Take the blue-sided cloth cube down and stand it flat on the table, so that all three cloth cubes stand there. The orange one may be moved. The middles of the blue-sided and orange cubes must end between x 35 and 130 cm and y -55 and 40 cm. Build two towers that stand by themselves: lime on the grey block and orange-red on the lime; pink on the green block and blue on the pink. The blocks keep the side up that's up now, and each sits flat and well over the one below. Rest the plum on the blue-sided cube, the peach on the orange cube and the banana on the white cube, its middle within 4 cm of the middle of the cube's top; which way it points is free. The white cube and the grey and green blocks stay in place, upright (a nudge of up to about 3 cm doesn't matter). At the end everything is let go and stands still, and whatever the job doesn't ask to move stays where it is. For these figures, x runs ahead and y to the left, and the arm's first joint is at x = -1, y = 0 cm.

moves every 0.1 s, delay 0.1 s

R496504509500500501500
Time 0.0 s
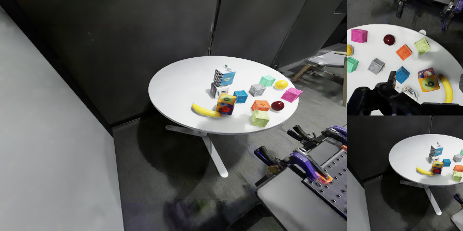C545 R594514337512599504421512439089e646435233

R492508518499501502500
R485518536499503503500
R481525547499505502500
R478531552499508502500
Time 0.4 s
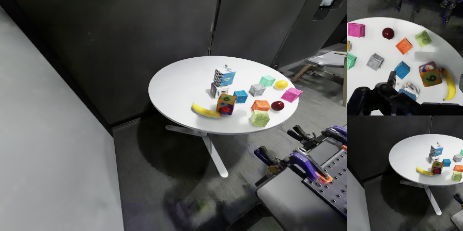C545 R589521350509600503419509443089e640433244

R477532551499509502500
R478532550499510503500
R478533549499511503500
R478534550499510503500
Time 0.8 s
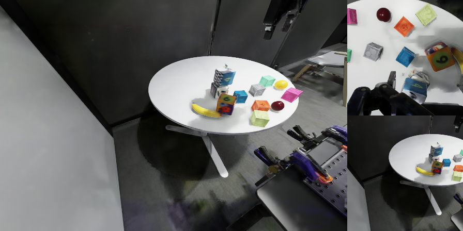C545 R580535371506600501411505456089e629433268

R478534550500510502500
R479535550500510502500
R479536550500509502500
R480533548500507503500
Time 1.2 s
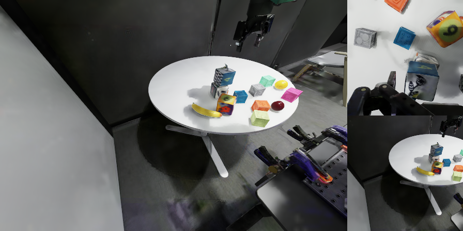C545 R572551391503600500405502469089e620441290

R480531546500505503500
R485520534
R489512524
R495502509
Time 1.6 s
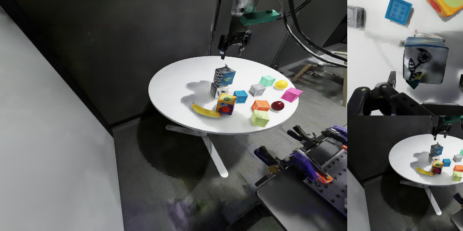C545 R565561406500600500404500473089e614451304

R499499502
hold
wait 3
R500506499
R499514498
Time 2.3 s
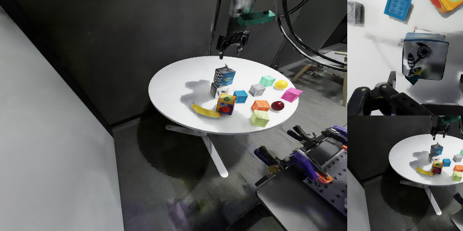C545 R565562406500600500404500473089e613453306

R498525498500501500500
R497531498
R498527499
R499521501
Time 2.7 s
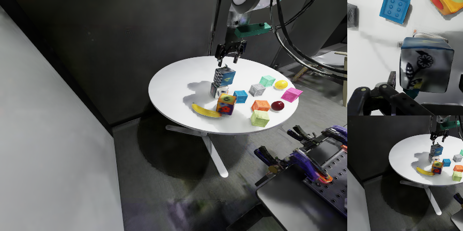C545 R565573405500600499404500474089e612455308

R500517502
R499519501
R499518501
R499514501
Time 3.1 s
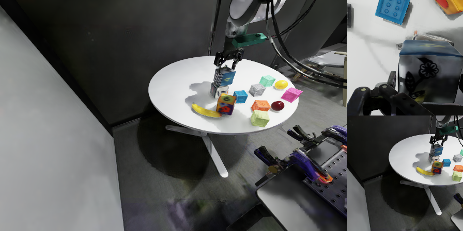C545 R565580405500600499404500474089e611458310

R500508501501501500460
R500505501500501500460
R500503501500501500460
R499502501500500500460
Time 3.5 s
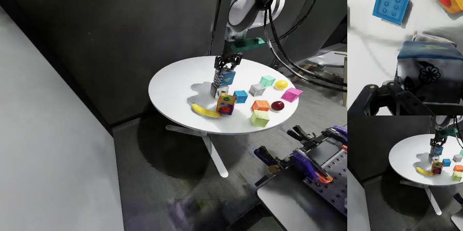C545 R565582405500600500403500475072e610459311

R499502501500500500460
R499501501500500500460
R499501501500500500460
hold
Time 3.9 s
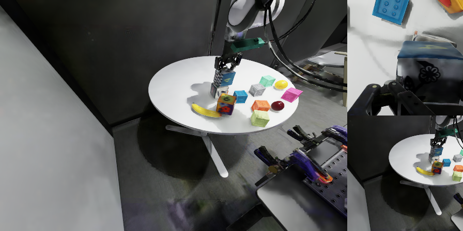C545 R565583405500600500403500474072e610458311

R500493501
R500484500
R515477506
R530476512
R547491521
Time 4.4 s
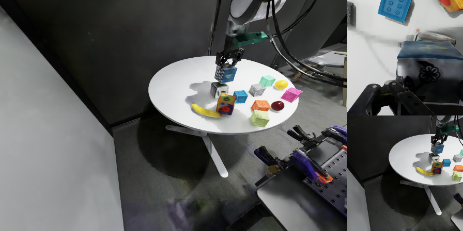C545 R570575408500600500403500475072e613457311

R550504523500498500490
R545523521
R539533520
R527541515
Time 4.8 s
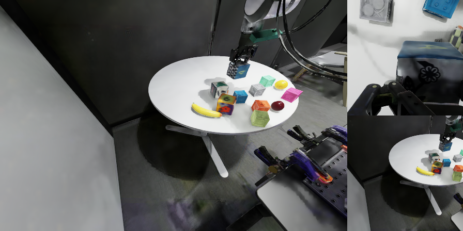C545 R590582417501600500404501473072e618460315

R519542512
R508532506
R504523504
R501513502
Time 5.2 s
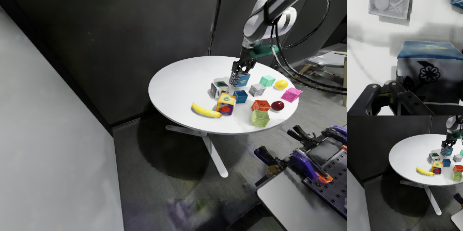C545 R596597420501600500404500473072e619468321

R500511501
R500509501
R500507501
R500503501
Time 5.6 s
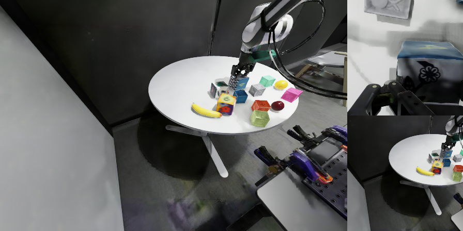C545 R596601420501600500404500473072e619470323

R500502501
R500501501500499500517
R500501501500499500517
R500500501500500500517
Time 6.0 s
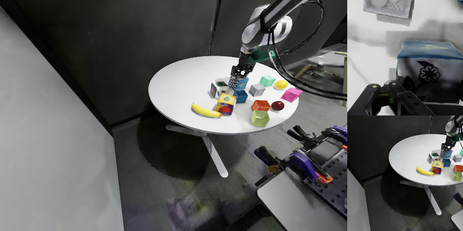C545 R596602420501600500404500472078e619471323

R500500500500500500511
hold
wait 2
R500489500
R500478500
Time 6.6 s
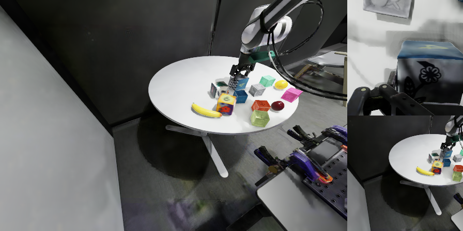C545 R596601420500600500404500472089e620469322

R513465496
R526461493
R548476489500501501500
R559491487
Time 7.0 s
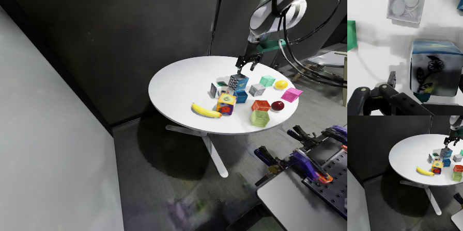C545 R606587418500600500404500473089e624462318

R565505486500501500500
R561506488
R558506487500501500500
R560509487
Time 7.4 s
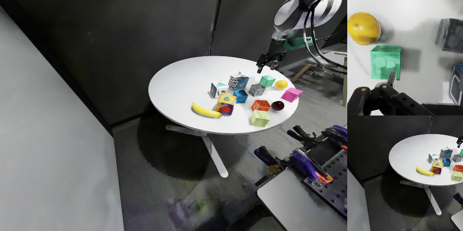C545 R634590413501600499403501475089e633457315

R558511488500501501500
R551512490
R534510494
R522509496
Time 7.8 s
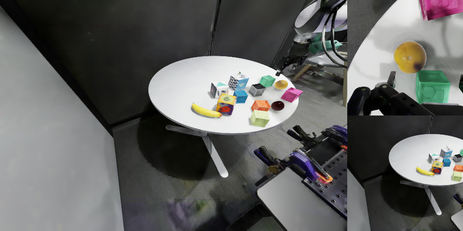C545 R656594408500600499403500476089e641457315

R507504499
hold
hold
hold
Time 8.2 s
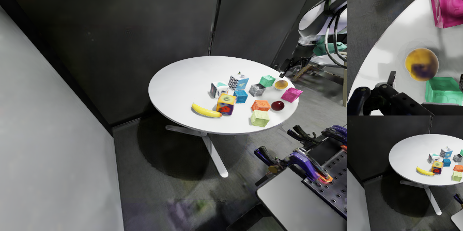C545 R658595407500600499403500476089e642459316

R500509501
R501518501
R502527502
R502528502
R501521502501501500460
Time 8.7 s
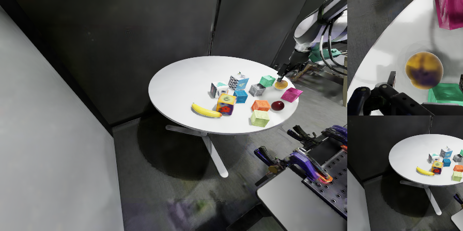C545 R659605407500600499403500476089e643462319

R500515502501501500460
R499507501500500500460
R499503501500500500460
R500501501500500500460
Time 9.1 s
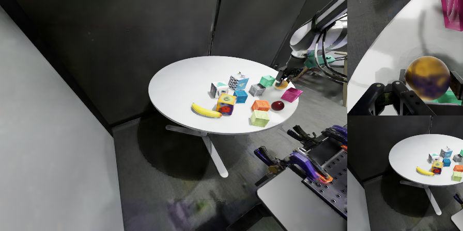C545 R658609408500600500403500476057e643465322

R500501500500500500460
R500501500500500500460
R500501500500500500460
R500492500
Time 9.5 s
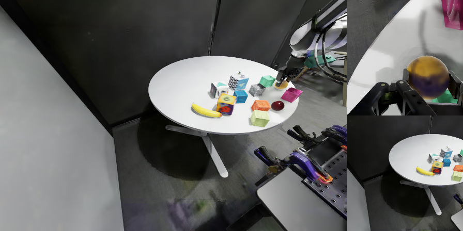C545 R658608408500600500403500476057e643463320

R500482500
R494462497
R488450492
R470455484499501500490
R456467478499503500490
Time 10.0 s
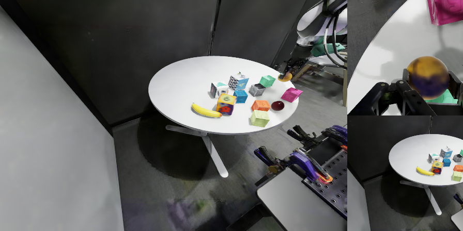C545 R653591406499600500403499477057e640455313

R447481475500504499490
R447483475500504499490
R448486475500504499490
R447489475500504500490
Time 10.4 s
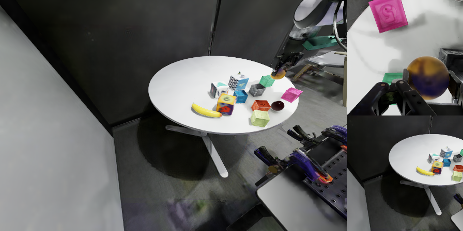C545 R629584396500600499402500482057e632447303

R445492475500504500490
R446493475501504499490
R447494476501505499490
R446496475500505500490
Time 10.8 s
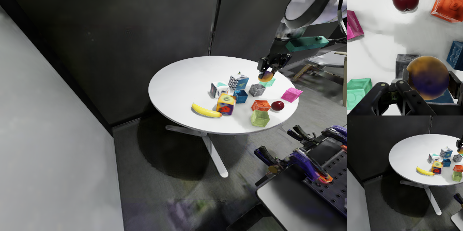C545 R605581386500600500401500488057e626443296

R446498476500504500490
R446499476500504500490
R445499475501504499490
R446500476501504499490
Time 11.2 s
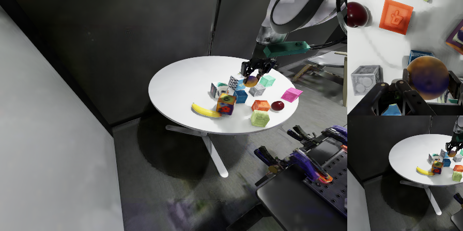C545 R581581376500600499400500494057e620442293

R450502478500503500490
R453504481500502500490
R467505488
R477504491
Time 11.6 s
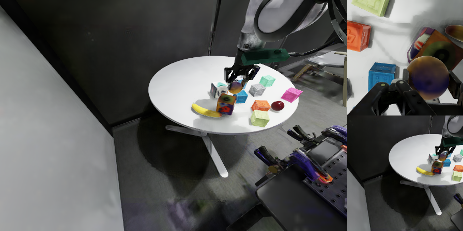C545 R561582368500600500400500497057e614443291

R492501498
hold
hold
hold
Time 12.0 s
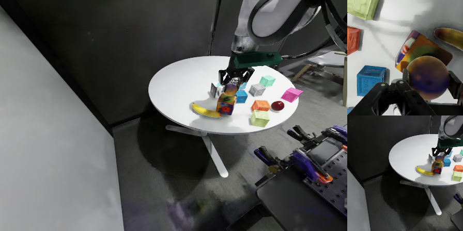C545 R559583367500600500400500497057e612444292

hold
R502505499
R502511498
R501514499
R500512500
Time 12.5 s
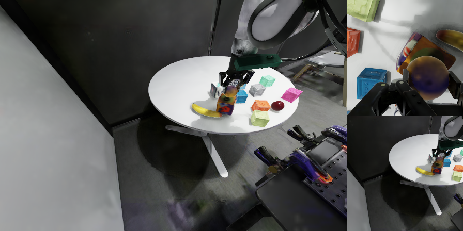C545 R560586367500600500400500497057e612444293

R500507500
R500504500
R500502500500501500525
R500501500500501500525
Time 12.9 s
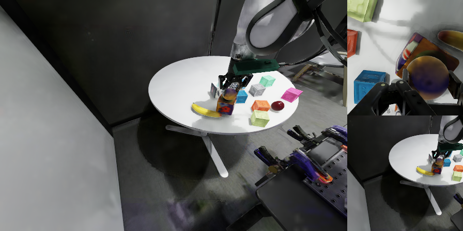C545 R560588367500600500400500498057e611446294

R500500501500500500525
R500500501500500500518
R500500500500500500508
hold
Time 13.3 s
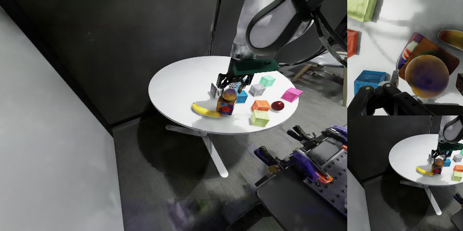C545 R560588367500600500400500498082e611445294

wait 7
R500490500500500500507
R500480500500500500507
R501470480500502500505
R501469461500504500500
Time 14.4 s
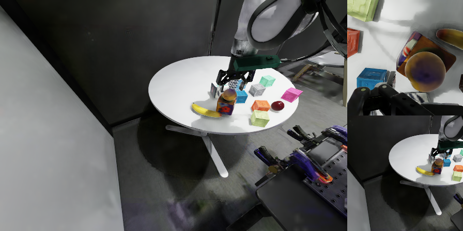C545 R560582365500600499400500500089e613442289

R512489445500510500500
R524508446500514500500
R541527463501515500500
R548530476501515501500
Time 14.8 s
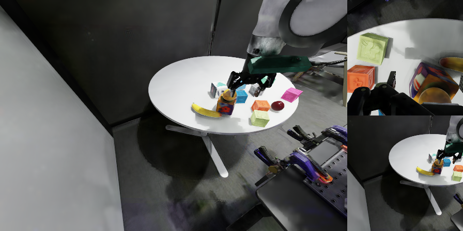C545 R569583344501600499402501518089e619436279

R552528492501512501500
R550527500501510500500
R535520503501505500500
R522515502
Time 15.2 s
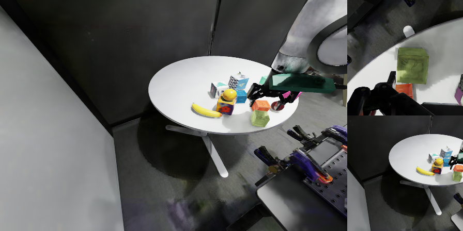C545 R589594342501600499405501533089e621436280

R507506501
R502502500
hold
hold
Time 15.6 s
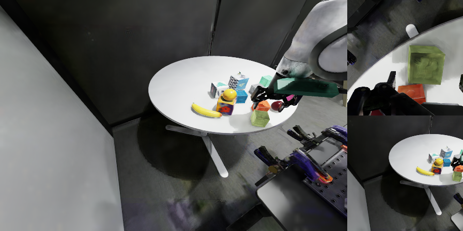C545 R591595341500600500405500532089e620438284

hold
R499508500500501500500
R499517500
R499525500500502500500
R499527501
R498520501500501500460
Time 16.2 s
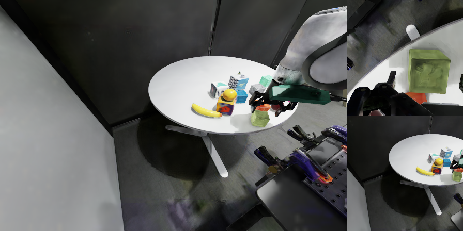C545 R591604341500600500406501534089e617441290

R499514501500500500460
R499506501500500500460
R499503501500500501460
R499501501500500501460
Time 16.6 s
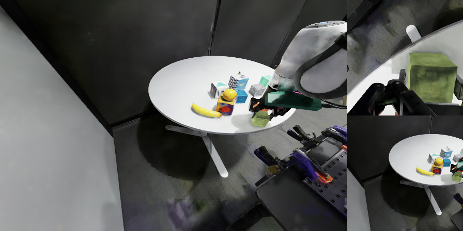C545 R591608341500600500406500535055e615444294

R500501500500500500460
R500501500500500500460
R500501500500500500460
R500501500500500500460
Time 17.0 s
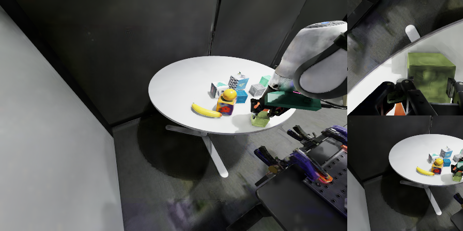C545 R591608341500600500406500535045e615444294

hold
R500491500
R500480500
R502458502
R504445503
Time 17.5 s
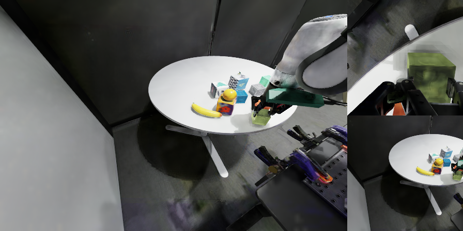C545 R590600342500600500406500535045e619440287

R511443517500496499490
R516451530500493499490
R523471547499489499490
R524484553499485500490
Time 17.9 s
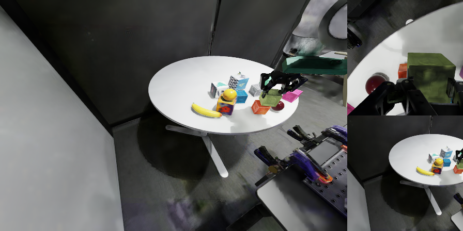C545 R596579354500600500403500525045e627435277

R525499555499484500490
R524505555499484500490
R523510555499484500490
R523513555500485500490
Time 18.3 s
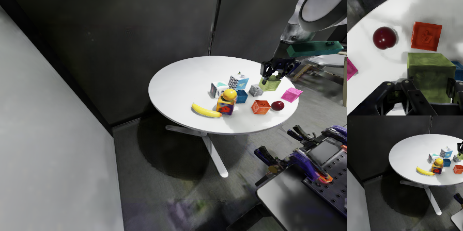C545 R607580377500600500400500501045e626439289

R523516551500487500490
R520517547499489500490
R513513535499494500490
R508509524
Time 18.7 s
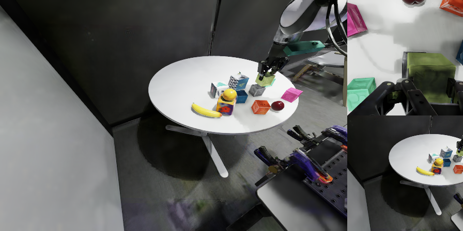C545 R616587396500600500401500486045e625447303

R503503508
R501500502
hold
hold
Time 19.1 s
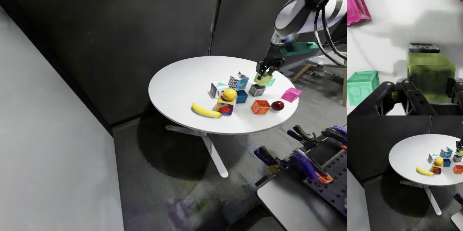C545 R616589398500600500401500485045e625450307

R500504500
R500510500
R500513500
R500513502
R500507501
R500505501
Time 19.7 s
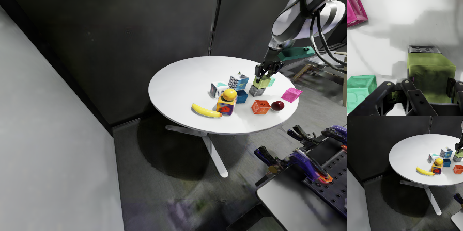C545 R616594398501600499401500485045e625452309

R500502501500500501525
R500502501500500500525
R500501501500500500525
R500501501500500500517
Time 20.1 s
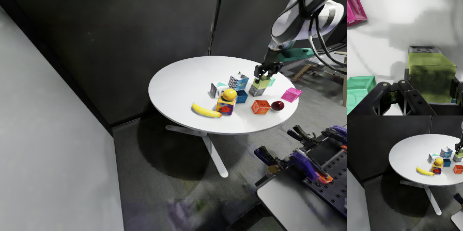C545 R616594398500600499401500485063e625452309

R500500501500500500508
hold
hold
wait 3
R501491500500500500518
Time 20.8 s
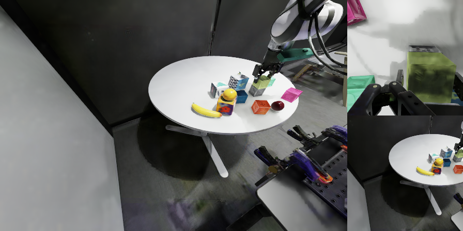C545 R616594398500600499401500485071e625452309

R501482500500500500518
R512469494500498500515
R522463488500495500505
R540480481500489500500
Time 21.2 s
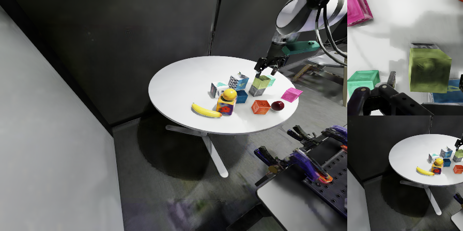C545 R620584397500600500402500482089e628448305

R549500477500485500500
R552520477500484500500
R549522479501484500500
R542521482501486500500
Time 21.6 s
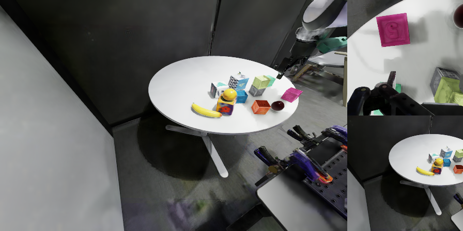C545 R641587387501600499409500459089e635445301

R539523483501489501500
R527519488501494501500
R517513493
R503504498
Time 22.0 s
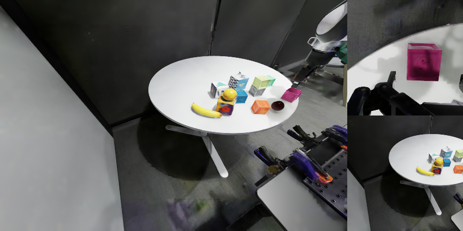C545 R655595382500600500413500450089e640446302

hold
hold
hold
hold
hold
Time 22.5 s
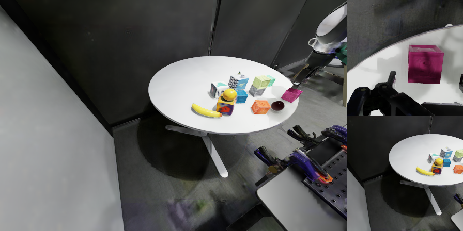C545 R654595382500600500413500450089e640447303

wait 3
R500508499500499500500
R501517499
R501526500
R501528502
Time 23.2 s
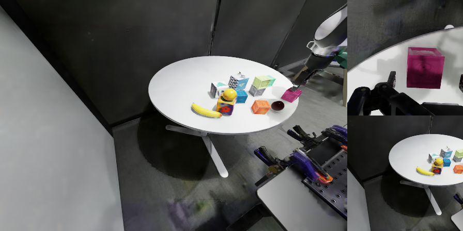C545 R654601381500600500414500450089e640449306

R500521503500500500460
R500515502500500500460
R500507501500500500460
R500504501500500500460
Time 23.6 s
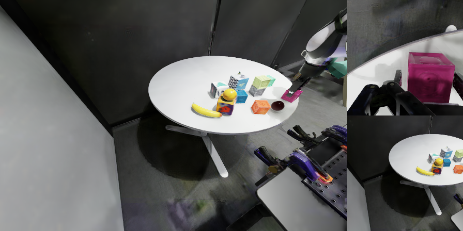C545 R654608381500600500414500450065e641453310

R500502502500500500460
R500502502500500500460
R500502501500500500460
R500502501500500500460
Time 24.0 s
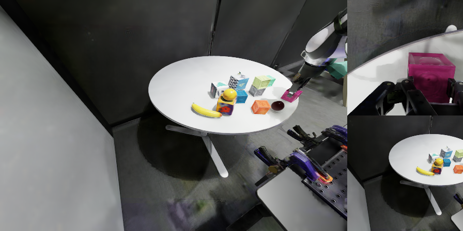C545 R654608381500600500414500450045e641453311

R500502501500500500460
R500502501
R500502501
R500502501
R500494501
R500486501
R497470510
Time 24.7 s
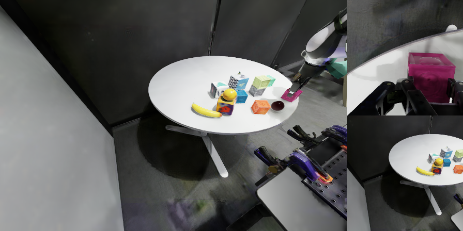C545 R654606382500600500414500450045e640451309

R495460517499502500490
R490463534499507500490
R488472543499511500490
R487484552499512499490
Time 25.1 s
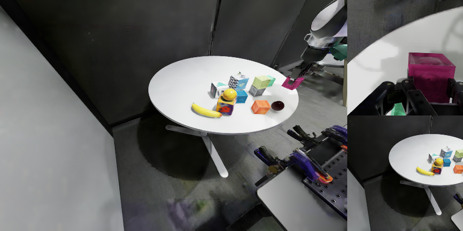C545 R650590394499600501409500458045e638449306

R487489553499512499490
R487495550499511499490
R488499546499510500490
R493503533499506500490
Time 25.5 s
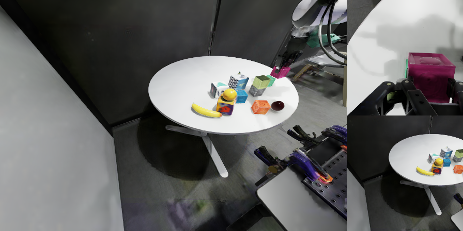C545 R645587415500600501404500473045e635456314

R496505522
R499503509
R500501503
hold
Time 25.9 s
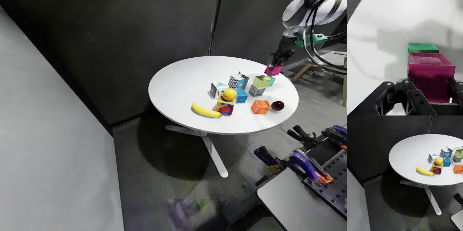C545 R643588420500600500403500475045e634461319

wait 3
R501505500
R500510500
R500514501
R500514502
R500509502
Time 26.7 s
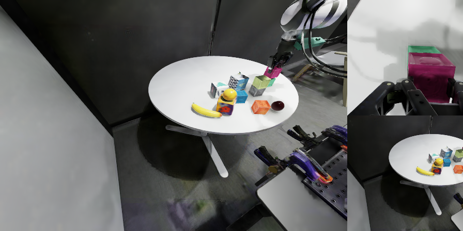C545 R644593420500600499403500475045e634463320

R500505502
R500502502500499500525
R500502502500499500525
R500502501500500500525
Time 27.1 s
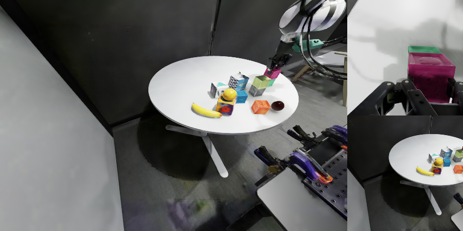C545 R644594420500600500403500474053e634464321

R500501501500500500517
R500501501500500500508
hold
hold
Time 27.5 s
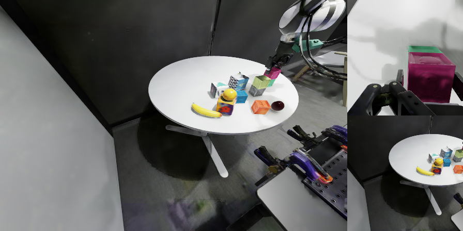C545 R644594420500600500403500475071e634464321

hold
hold
hold
R500491500500500500518
R500481499500500500518
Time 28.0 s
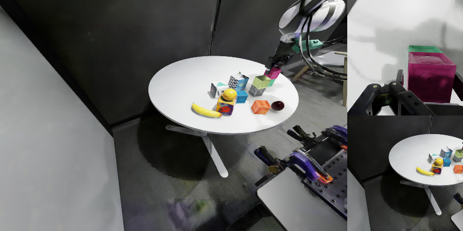C545 R644594421500600500403500474074e635462319

R500470482500497500515
R502467465500494500505
R498479449500486500500
R493491446501479500500
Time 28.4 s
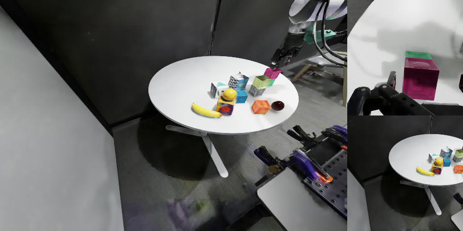C545 R644581409500600499407500463089e635453311

R485503447501475500500
R482505450501474500500
R477506454500474500500
R474509457501474501500
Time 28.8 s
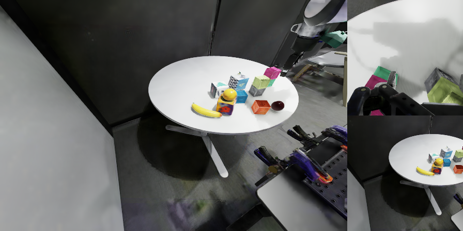C545 R636583388501600499428500430089e635444299

R468511460501474501500
R465512462501475500500
R461512466500476500500
R458514469500477500500
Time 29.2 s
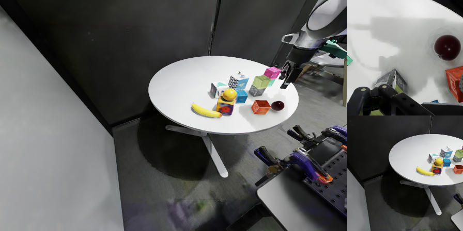C545 R620589373500600499460499408089e632440293

R458514473501481500500
R458514476501485500500
R469512482500492500500
R481509488
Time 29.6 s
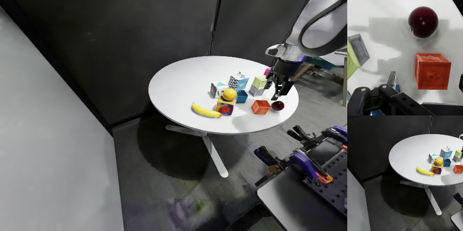C545 R603594362500600499482499402089e628441293

R495504495
R499502498
hold
hold
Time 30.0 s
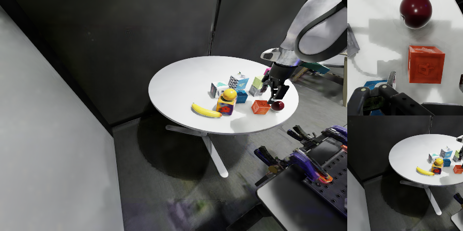C545 R602595361500600499482500402089e626442295

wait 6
R499508499
R499517498
R500525498
R500526500
R500519502501499500460
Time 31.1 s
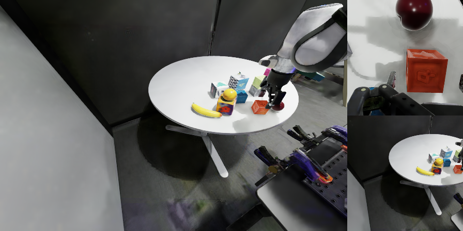C545 R602604360500600499482499402089e625445299

R499514502501499500460
R500507501500500500460
R500503501500500500460
R500500501500500500460
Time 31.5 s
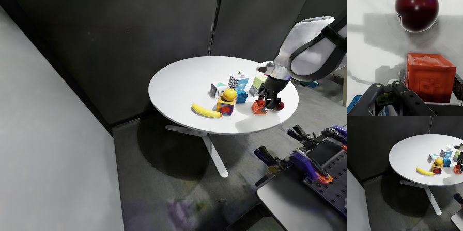C545 R602608361500600500483500402055e624448303

R500500500500500500460
R500500500500500500460
R500501500500500500460
R500501500500500500460
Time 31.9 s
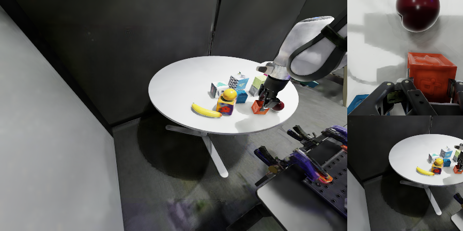C545 R602608361500600500483500401045e624448303

R500491500
R500482500
R501461503499501500490
R503448504
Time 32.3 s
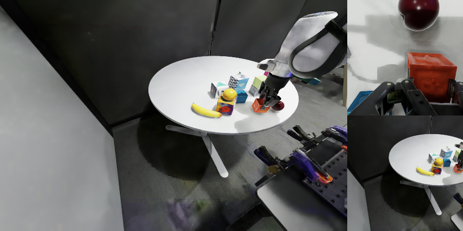C545 R602601362501600500482501402045e626444298

R506443513499510500490
R508448518500518501490
R510462526499526500490
R512470528499531500490
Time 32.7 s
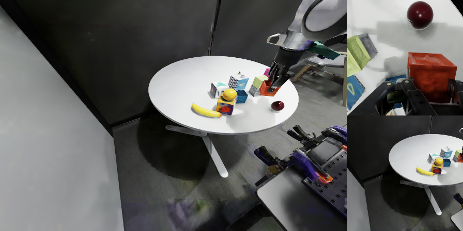C545 R605580369500600501457500410045e629437286

R512480531499533500490
R511485531500535500490
R511492533499536500490
R511494534499535500490
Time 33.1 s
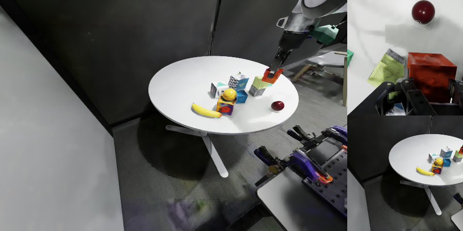C545 R611573383500600500417500444045e630439289

R511499534499532500490
R511502532500529500490
R508505525500517500490
R505505518499507500490
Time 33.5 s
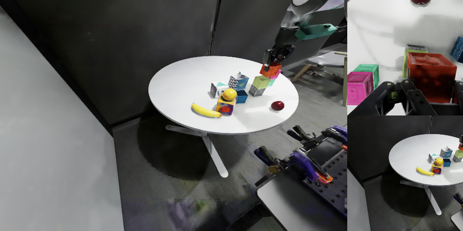C545 R616575396500600501402501481045e629443297

R501502508
R500499503
R498498499
R499497499
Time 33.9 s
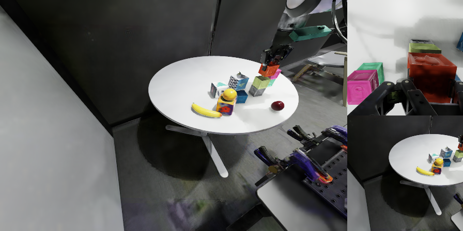C545 R617576398501600500401501483045e629445300

R499497499
R499497499
R499498499
hold
hold
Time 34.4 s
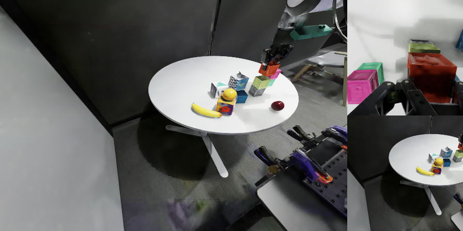C545 R617575398500600499402500483045e629445300

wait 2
R500506499
R500511499
R501514501
R501513502
R500508502
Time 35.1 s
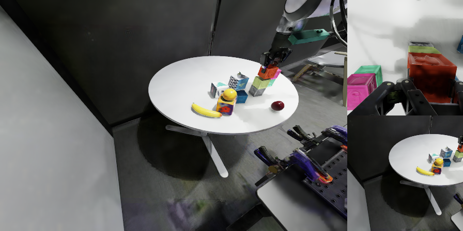C545 R617579397500600499402500483045e629445301

R499506502
R499503502501500500525
R500503502501500500525
R500502501500500500525
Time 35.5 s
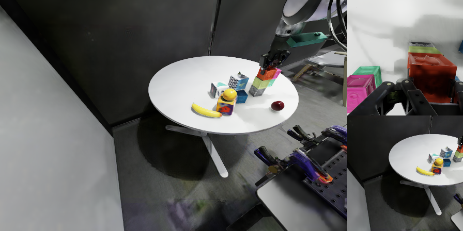C545 R617581398500600500402500483053e629446302

R500501501500500500517
R500501501500500500508
hold
hold
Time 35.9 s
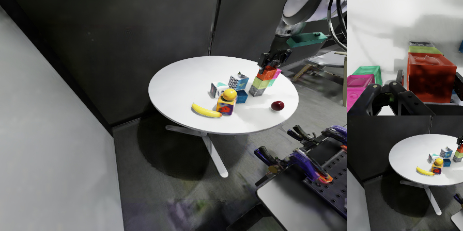C545 R617581398500600500402500483071e629446302

hold
hold
hold
hold
R500492500500500500518
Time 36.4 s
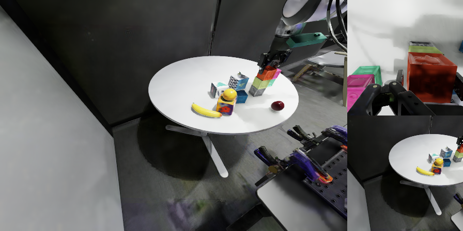C545 R617581398500600500402500483071e629446302

R500483500500500500518
R496465502500500500515
R492455505500500500505
R476455512499503500500
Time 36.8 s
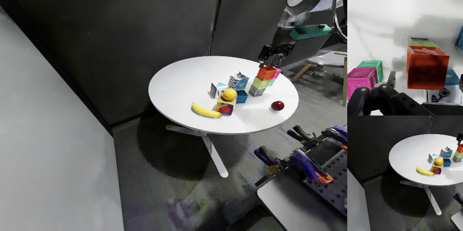C545 R615569400500600501402500482089e628444299

R464461516499505499500
R452484507499508499500
R451503495499511499500
R463527478500510499500
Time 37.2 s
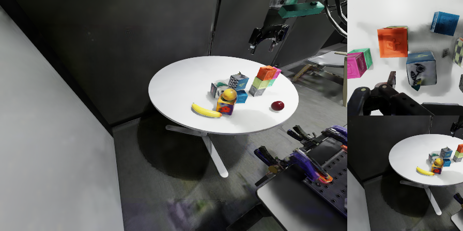C545 R597560402500600499400500494089e625443297

R474537471501508499500
R486546467501506500500
R489548470501504500500
R492549478
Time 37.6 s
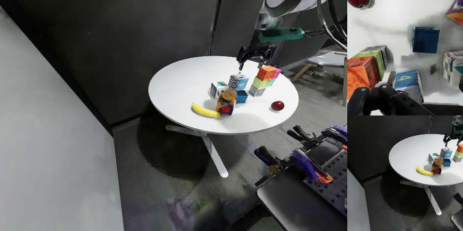C545 R588578390500600499400500503089e621446299

R494549483500502500500
R496537492
R498527497
R499510500
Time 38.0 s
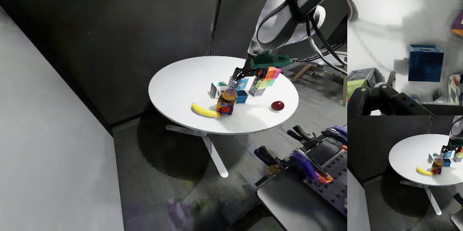C545 R586595385500600499400500505089e618450304

R499502500
R499497500
R500498499
R500499498
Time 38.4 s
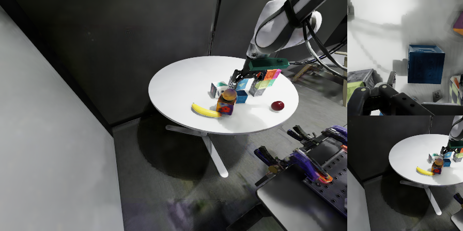C545 R586596385500600499400500505089e617451305

hold
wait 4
R500509500
R499517500
R498526502
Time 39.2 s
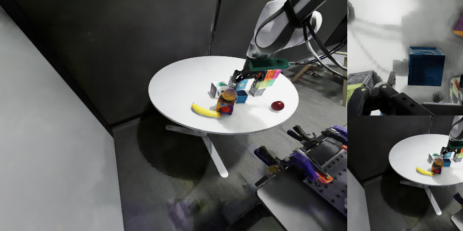C545 R586598384500600499400500505089e616452306

R498528503
R499521503501499500460
R500514502501499500460
R500507502500500500460
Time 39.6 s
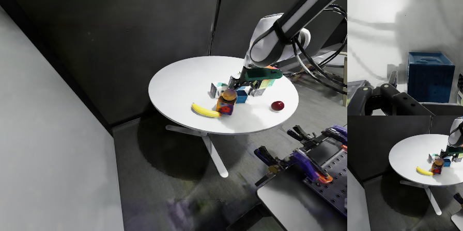C545 R586607385500600500400500504075e615457311

R500504502500500500460
R499502502500500500460
R499501501500500500460
R499501500500500500460
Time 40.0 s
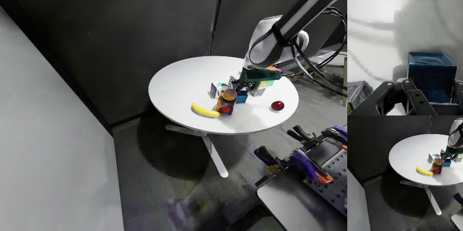C545 R586608385500600499400500505044e614458311

R499502500500500500460
R499502500500500500460
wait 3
R499491501
R499481501
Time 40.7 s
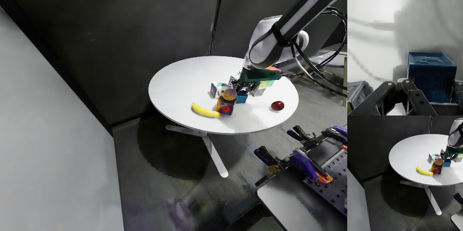C545 R586608385500600500400500505044e615456310

R500459501
R502445501
R505438507
R507440514
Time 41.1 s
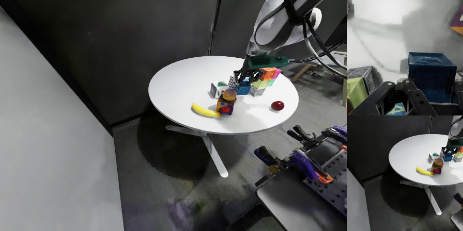C545 R586587387500600500400500505044e618449303

R513446525500498500490
R516449531500496500490
R525458536499494500490
R531464539499493500490
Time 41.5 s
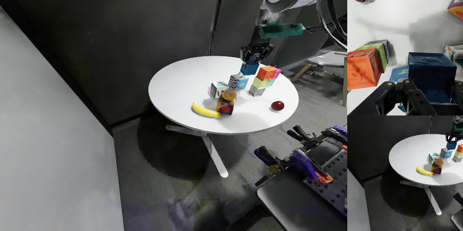C545 R592566399500600501400500499044e623445299

R540477540499492500490
R545486537499491500490
R551498530499491501490
R555503525500491501490
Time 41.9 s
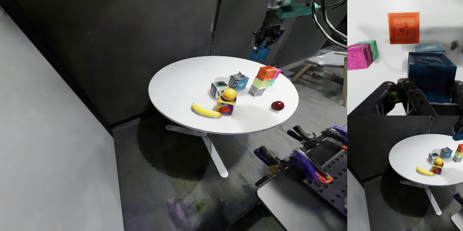C545 R612559415501600500401501487044e627448304

R557512516500492501490
R556518511500492500490
R550525506500494500490
R545528505500496501490
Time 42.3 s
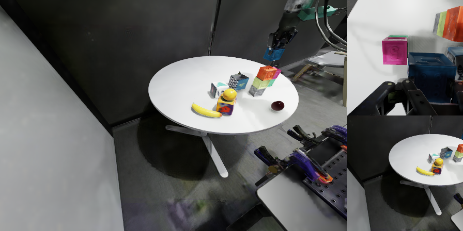C545 R636567419501600499403501476044e633452310

R528524504
R517519504
R504508503
hold
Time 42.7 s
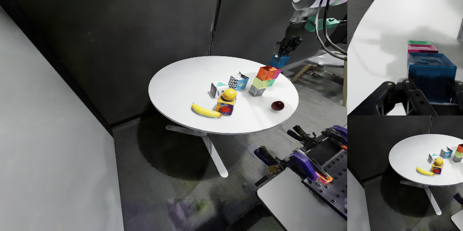C545 R644576420500600499403500475044e637455313

R501497501
R501498500
hold
hold
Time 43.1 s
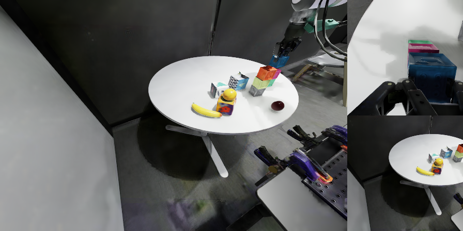C545 R644575420500600499403500474044e637456314

hold
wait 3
R499505500
R499510500
R499514502
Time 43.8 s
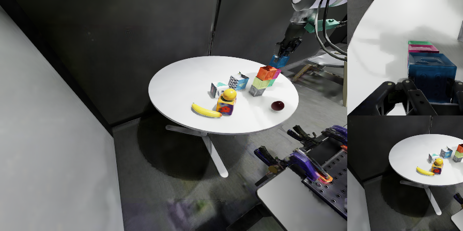C545 R644577420500600499403499474044e637456314

R500514503
R500509502
R500505502
R500502502501500500525
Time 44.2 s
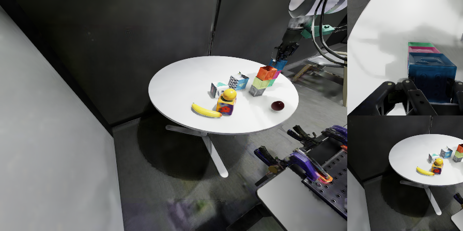C545 R644580420500600499403499474044e637458316

R500502502501500500525
R500502501500500500525
R499501501500500500517
R499501501500500500508
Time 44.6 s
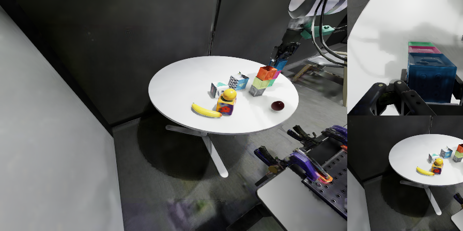C545 R644581420500600500403500474069e637458316

hold
hold
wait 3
R500491500500500500520
R500483500500500500520
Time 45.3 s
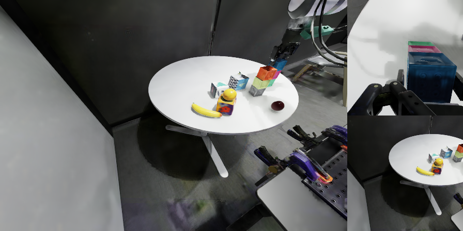C545 R644580421500600500403500474072e637456314

R507472484500500500517
R513469469499500499506
R515484449
R510500441
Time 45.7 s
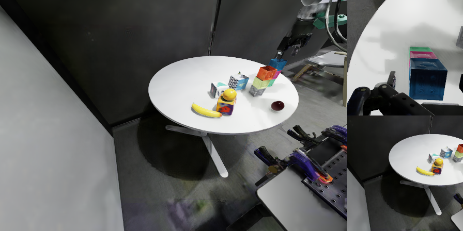C545 R648569410500600499403500475089e638449306

R500517438
R494519441501501500500
R482521446
R476524449
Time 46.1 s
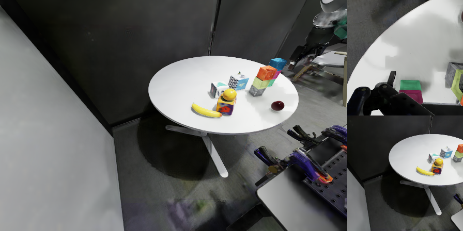C545 R645577386500600499403499476088e637441294

R468528454
R466528458
R466527465
R468526469
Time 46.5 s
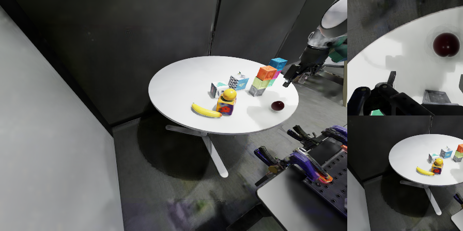C545 R631589368500600499403500476088e634439290

R478521479
R487517487
R497507495
R500502498
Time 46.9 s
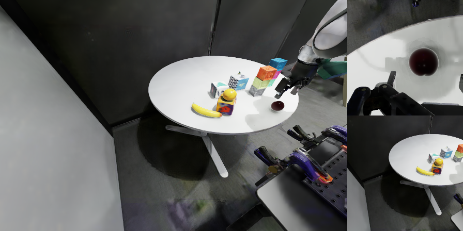C545 R624596362500600499403500476088e631440292

hold
hold
R500508499
R500517499
R500527500
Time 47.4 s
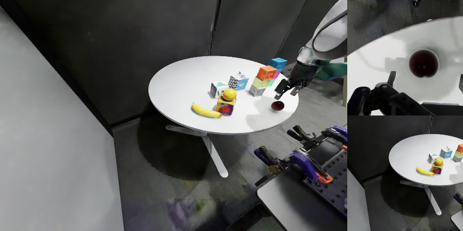C545 R624599361500600499403500476088e631442295

R500529501
R500521502501501500460
R500514501501501500460
R500507500500500500460
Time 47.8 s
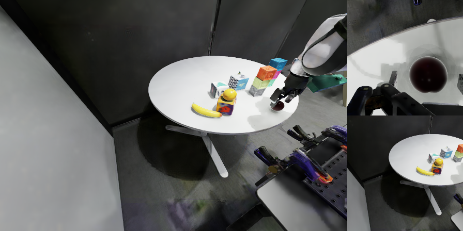C545 R624608362500600500403500476075e630447303

R500504500500500500460
R500502501500500500460
R500501500500500500460
R500501499500500500460
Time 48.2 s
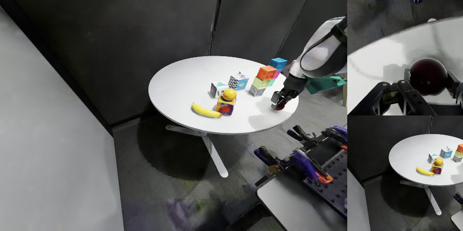C545 R624609362500600500403500476054e630448304

R500501499500500500460
R500491499
R500481499
R494460501
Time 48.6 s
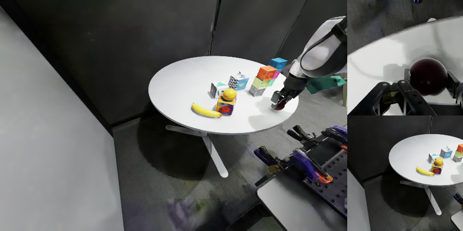C545 R624606362500600500403500476054e630445300

R490447502
R479441507
R473444511
R466452521
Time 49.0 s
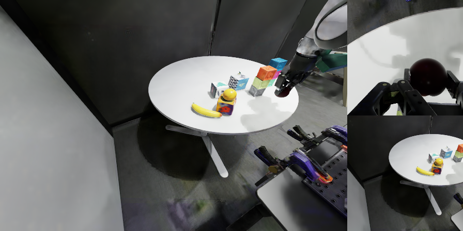C545 R616583366500600501403500476054e630437286

R463457528
R465466539499499500490
R467472546
R475486556
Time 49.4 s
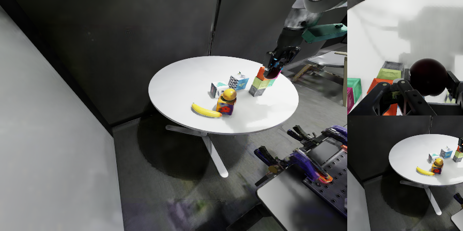C545 R601568381500600501403500475054e628438286

R479494560499499499490
R489507563
R495514563
R502528555
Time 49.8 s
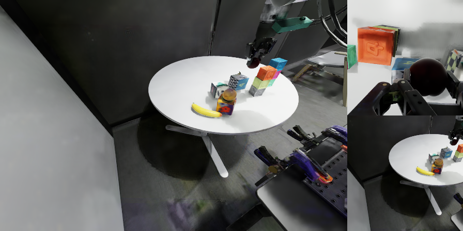C545 R595570406500600501403500475054e623448303

R503535547
R500532528
R498523517
R499508505
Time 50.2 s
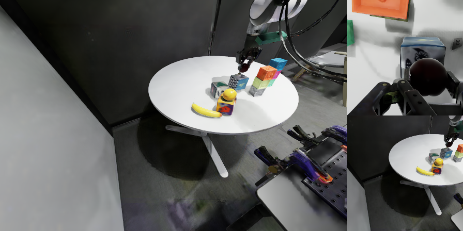C545 R596584420500600500403500474054e621461316

hold
R500497500
R501498500
hold
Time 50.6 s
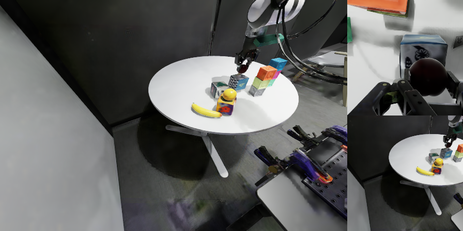C545 R596584420500600500403500474054e621462318

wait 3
R500505499
R500510499
R500514501
R500513503
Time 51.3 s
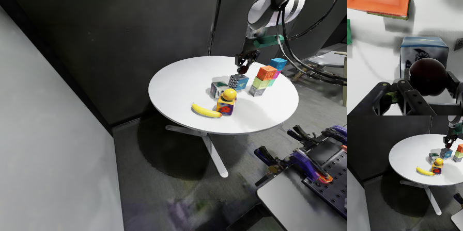C545 R596587420500600500403500474054e621463318

R500509502
R500505502
R500503502500499500525
R500502502500499500525
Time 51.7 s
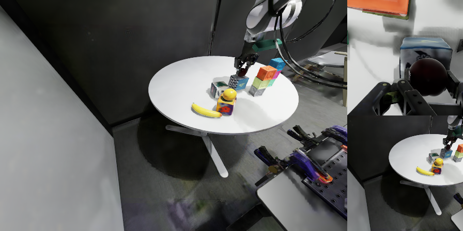C545 R596589420501600500404500474053e620464319

R500501502500500500525
R500501501500501500517
R500501501500501500508
hold
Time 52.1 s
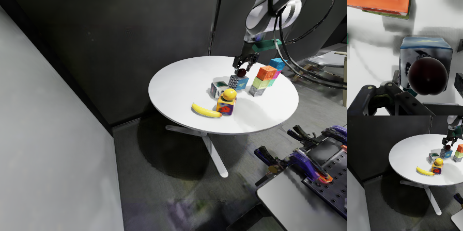C545 R596590420500600500403500474079e620465319

hold
hold
hold
R500490500500500500510
R500480500500500500510
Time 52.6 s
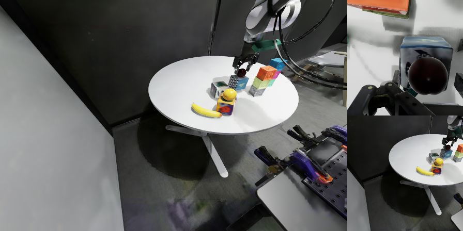C545 R596589420500600500403500474081e620463318

R494463494500499500508
R489455488
R472471473500494500500
R461491463500489500500
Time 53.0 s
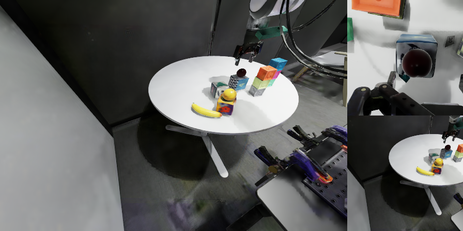C545 R591573416500600500405500470089e620457313

R455511459500487500500
R458512463501486500500
R461512464500486500500
R460514463501486500500
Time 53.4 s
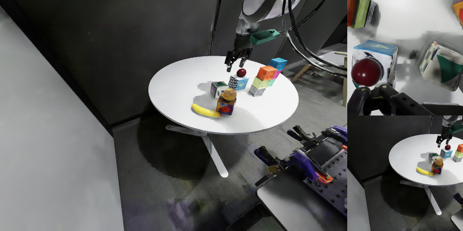C545 R572578400500600499413500451089e615453307

R459517463501485500500
R460518464501486500500
R461518464500486500500
R460520466500486500500
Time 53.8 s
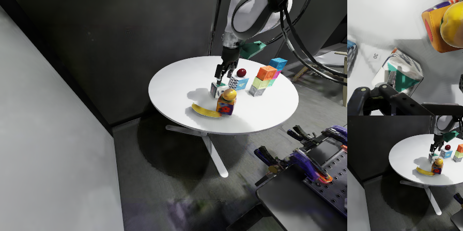C545 R554585384501600499426500433089e609453305

R459522465500487500500
R459522465501488501500
R462520467501490501500
R465519470501492500500
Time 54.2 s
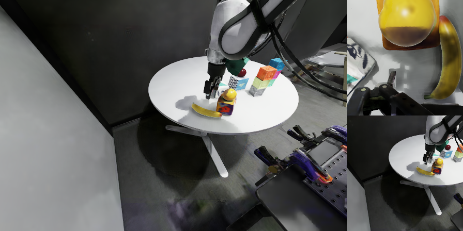C545 R536594369500600499439500421089e603456304

R474513479500496500500
R481509486
R494503496
R498501499
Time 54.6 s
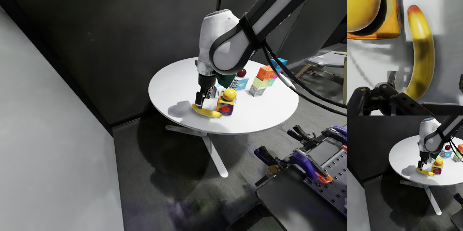C545 R528599363500600499442499419089e598459304

hold
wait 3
R500509500
R501517500
R501525500
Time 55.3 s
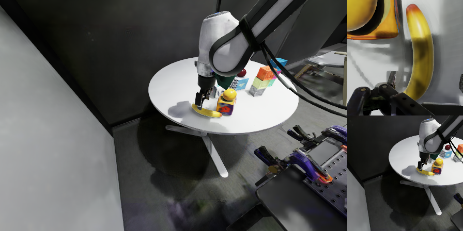C545 R528602362500600499442499419089e597461305

R500525502
R499519502501500499460
R499514502501500499460
R499506501501500500460
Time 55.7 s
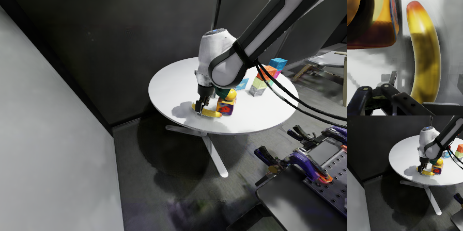C545 R528611363501600500442500419075e595466308

R500503501500500500460
R501501501500500500460
R501500500500500500460
R500500501500500500460
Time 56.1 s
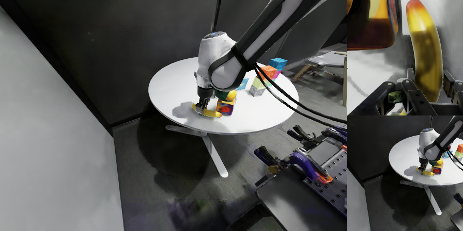C545 R528612363500600500442500419034e594466308

R500500500500500500466
R500500500500500500469
R500500500500500500469
R500486500500500500469
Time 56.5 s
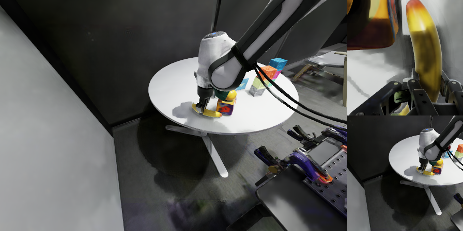C545 R528611363500600500442500419032e595465307

R500471500
R501449499
R502439497
R502436497
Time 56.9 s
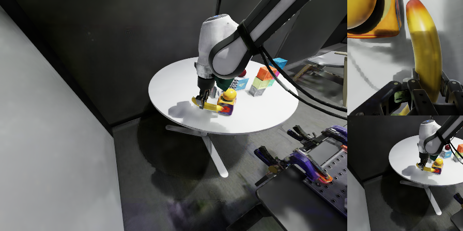C545 R528594364500600501442501419032e599457302

R502437497
R510445509499496500490
R519451520499491500490
R529473533499483500490
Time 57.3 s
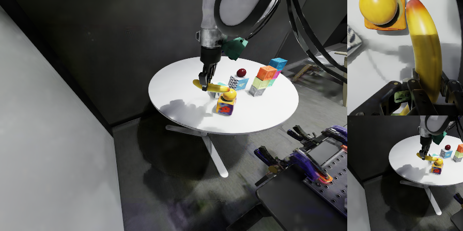C545 R532570368500600501447501415032e607448296

R532488536499476500490
R532504537499474500490
R531508538499474500490
R530515537500476500490
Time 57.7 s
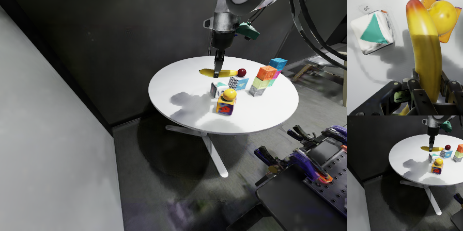C545 R546569384500600500482500402032e612449300

R529519536500477500490
R526528533500481500490
R523533531499486500490
R514529520500492500490
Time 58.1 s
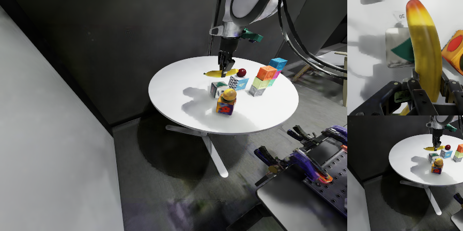C545 R559580397501600499510499401032e615455309

R507521512
R501507503
hold
R500498501
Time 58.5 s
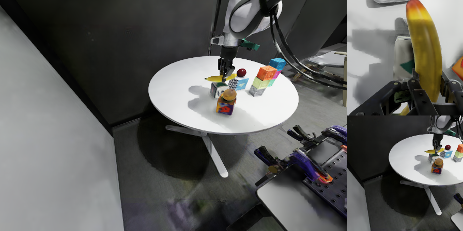C545 R561586400500600500513500401032e615460314

hold
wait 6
R500506500
R500511500
R499514501
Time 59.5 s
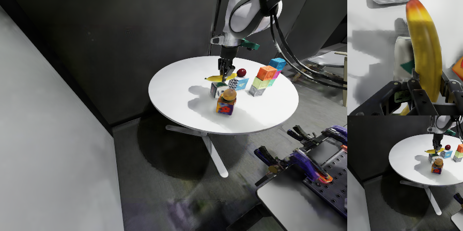C545 R561587400501600500513499401032e615460314

R499513502
R499508502
R499505502
R499503502500500501540
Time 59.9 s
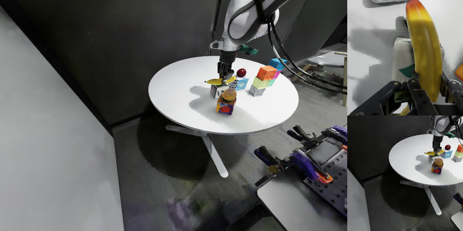C545 R561591400501600500513500401032e614462315

R499503501500500501540
R499502501500500501540
R499502501500500501535
R499501501500500500525
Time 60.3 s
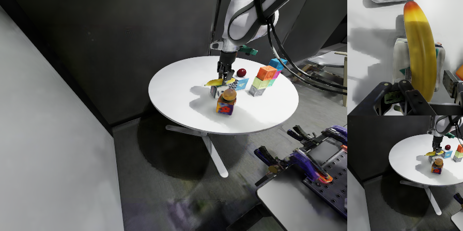C545 R561591400501600500513500401060e614462316

R499501500500500500515
R499501500500500500506
hold
hold
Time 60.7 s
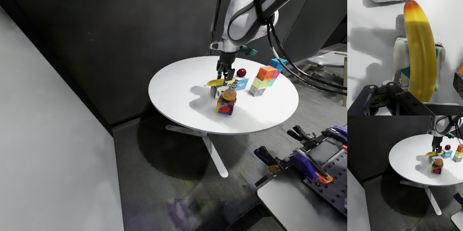C545 R561592400500600500513500401076e614462316

hold
R500492500500500500513
R500484500500500500513
R500466499500500500510
R500455498
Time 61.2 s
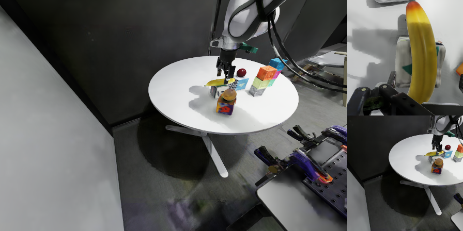C545 R560585401500600501512501401089e615459313

R501451497
R502454497
R501467498
R501477498
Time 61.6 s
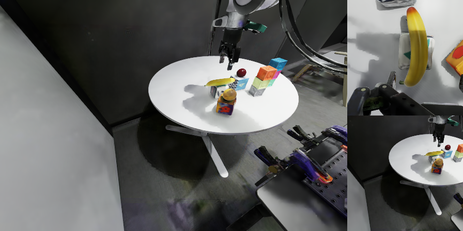C545 R560566401500600501512501401089e617453308

R500492498
R501498499
hold
hold
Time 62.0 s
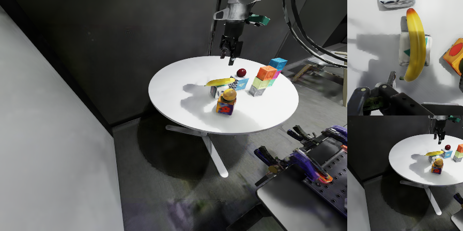C545 R560564401500600501512500401089e618451306

hold
hold
hold
hold
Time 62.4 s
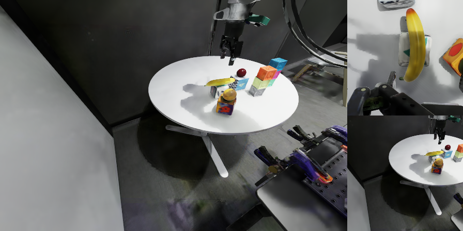C545 R561564401500600500513500401089e618451306

hold
hold
hold
hold
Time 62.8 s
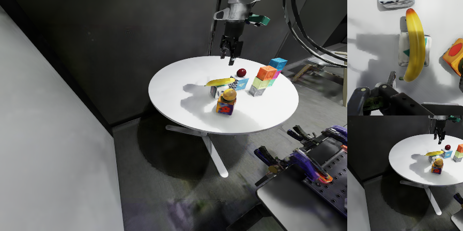C545 R561564400500600500513500401089e618451306

hold
hold
hold
hold
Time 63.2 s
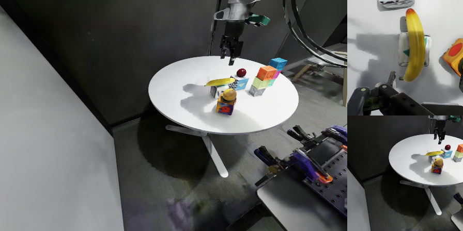C545 R561564400500600500513500401089e618451306

done
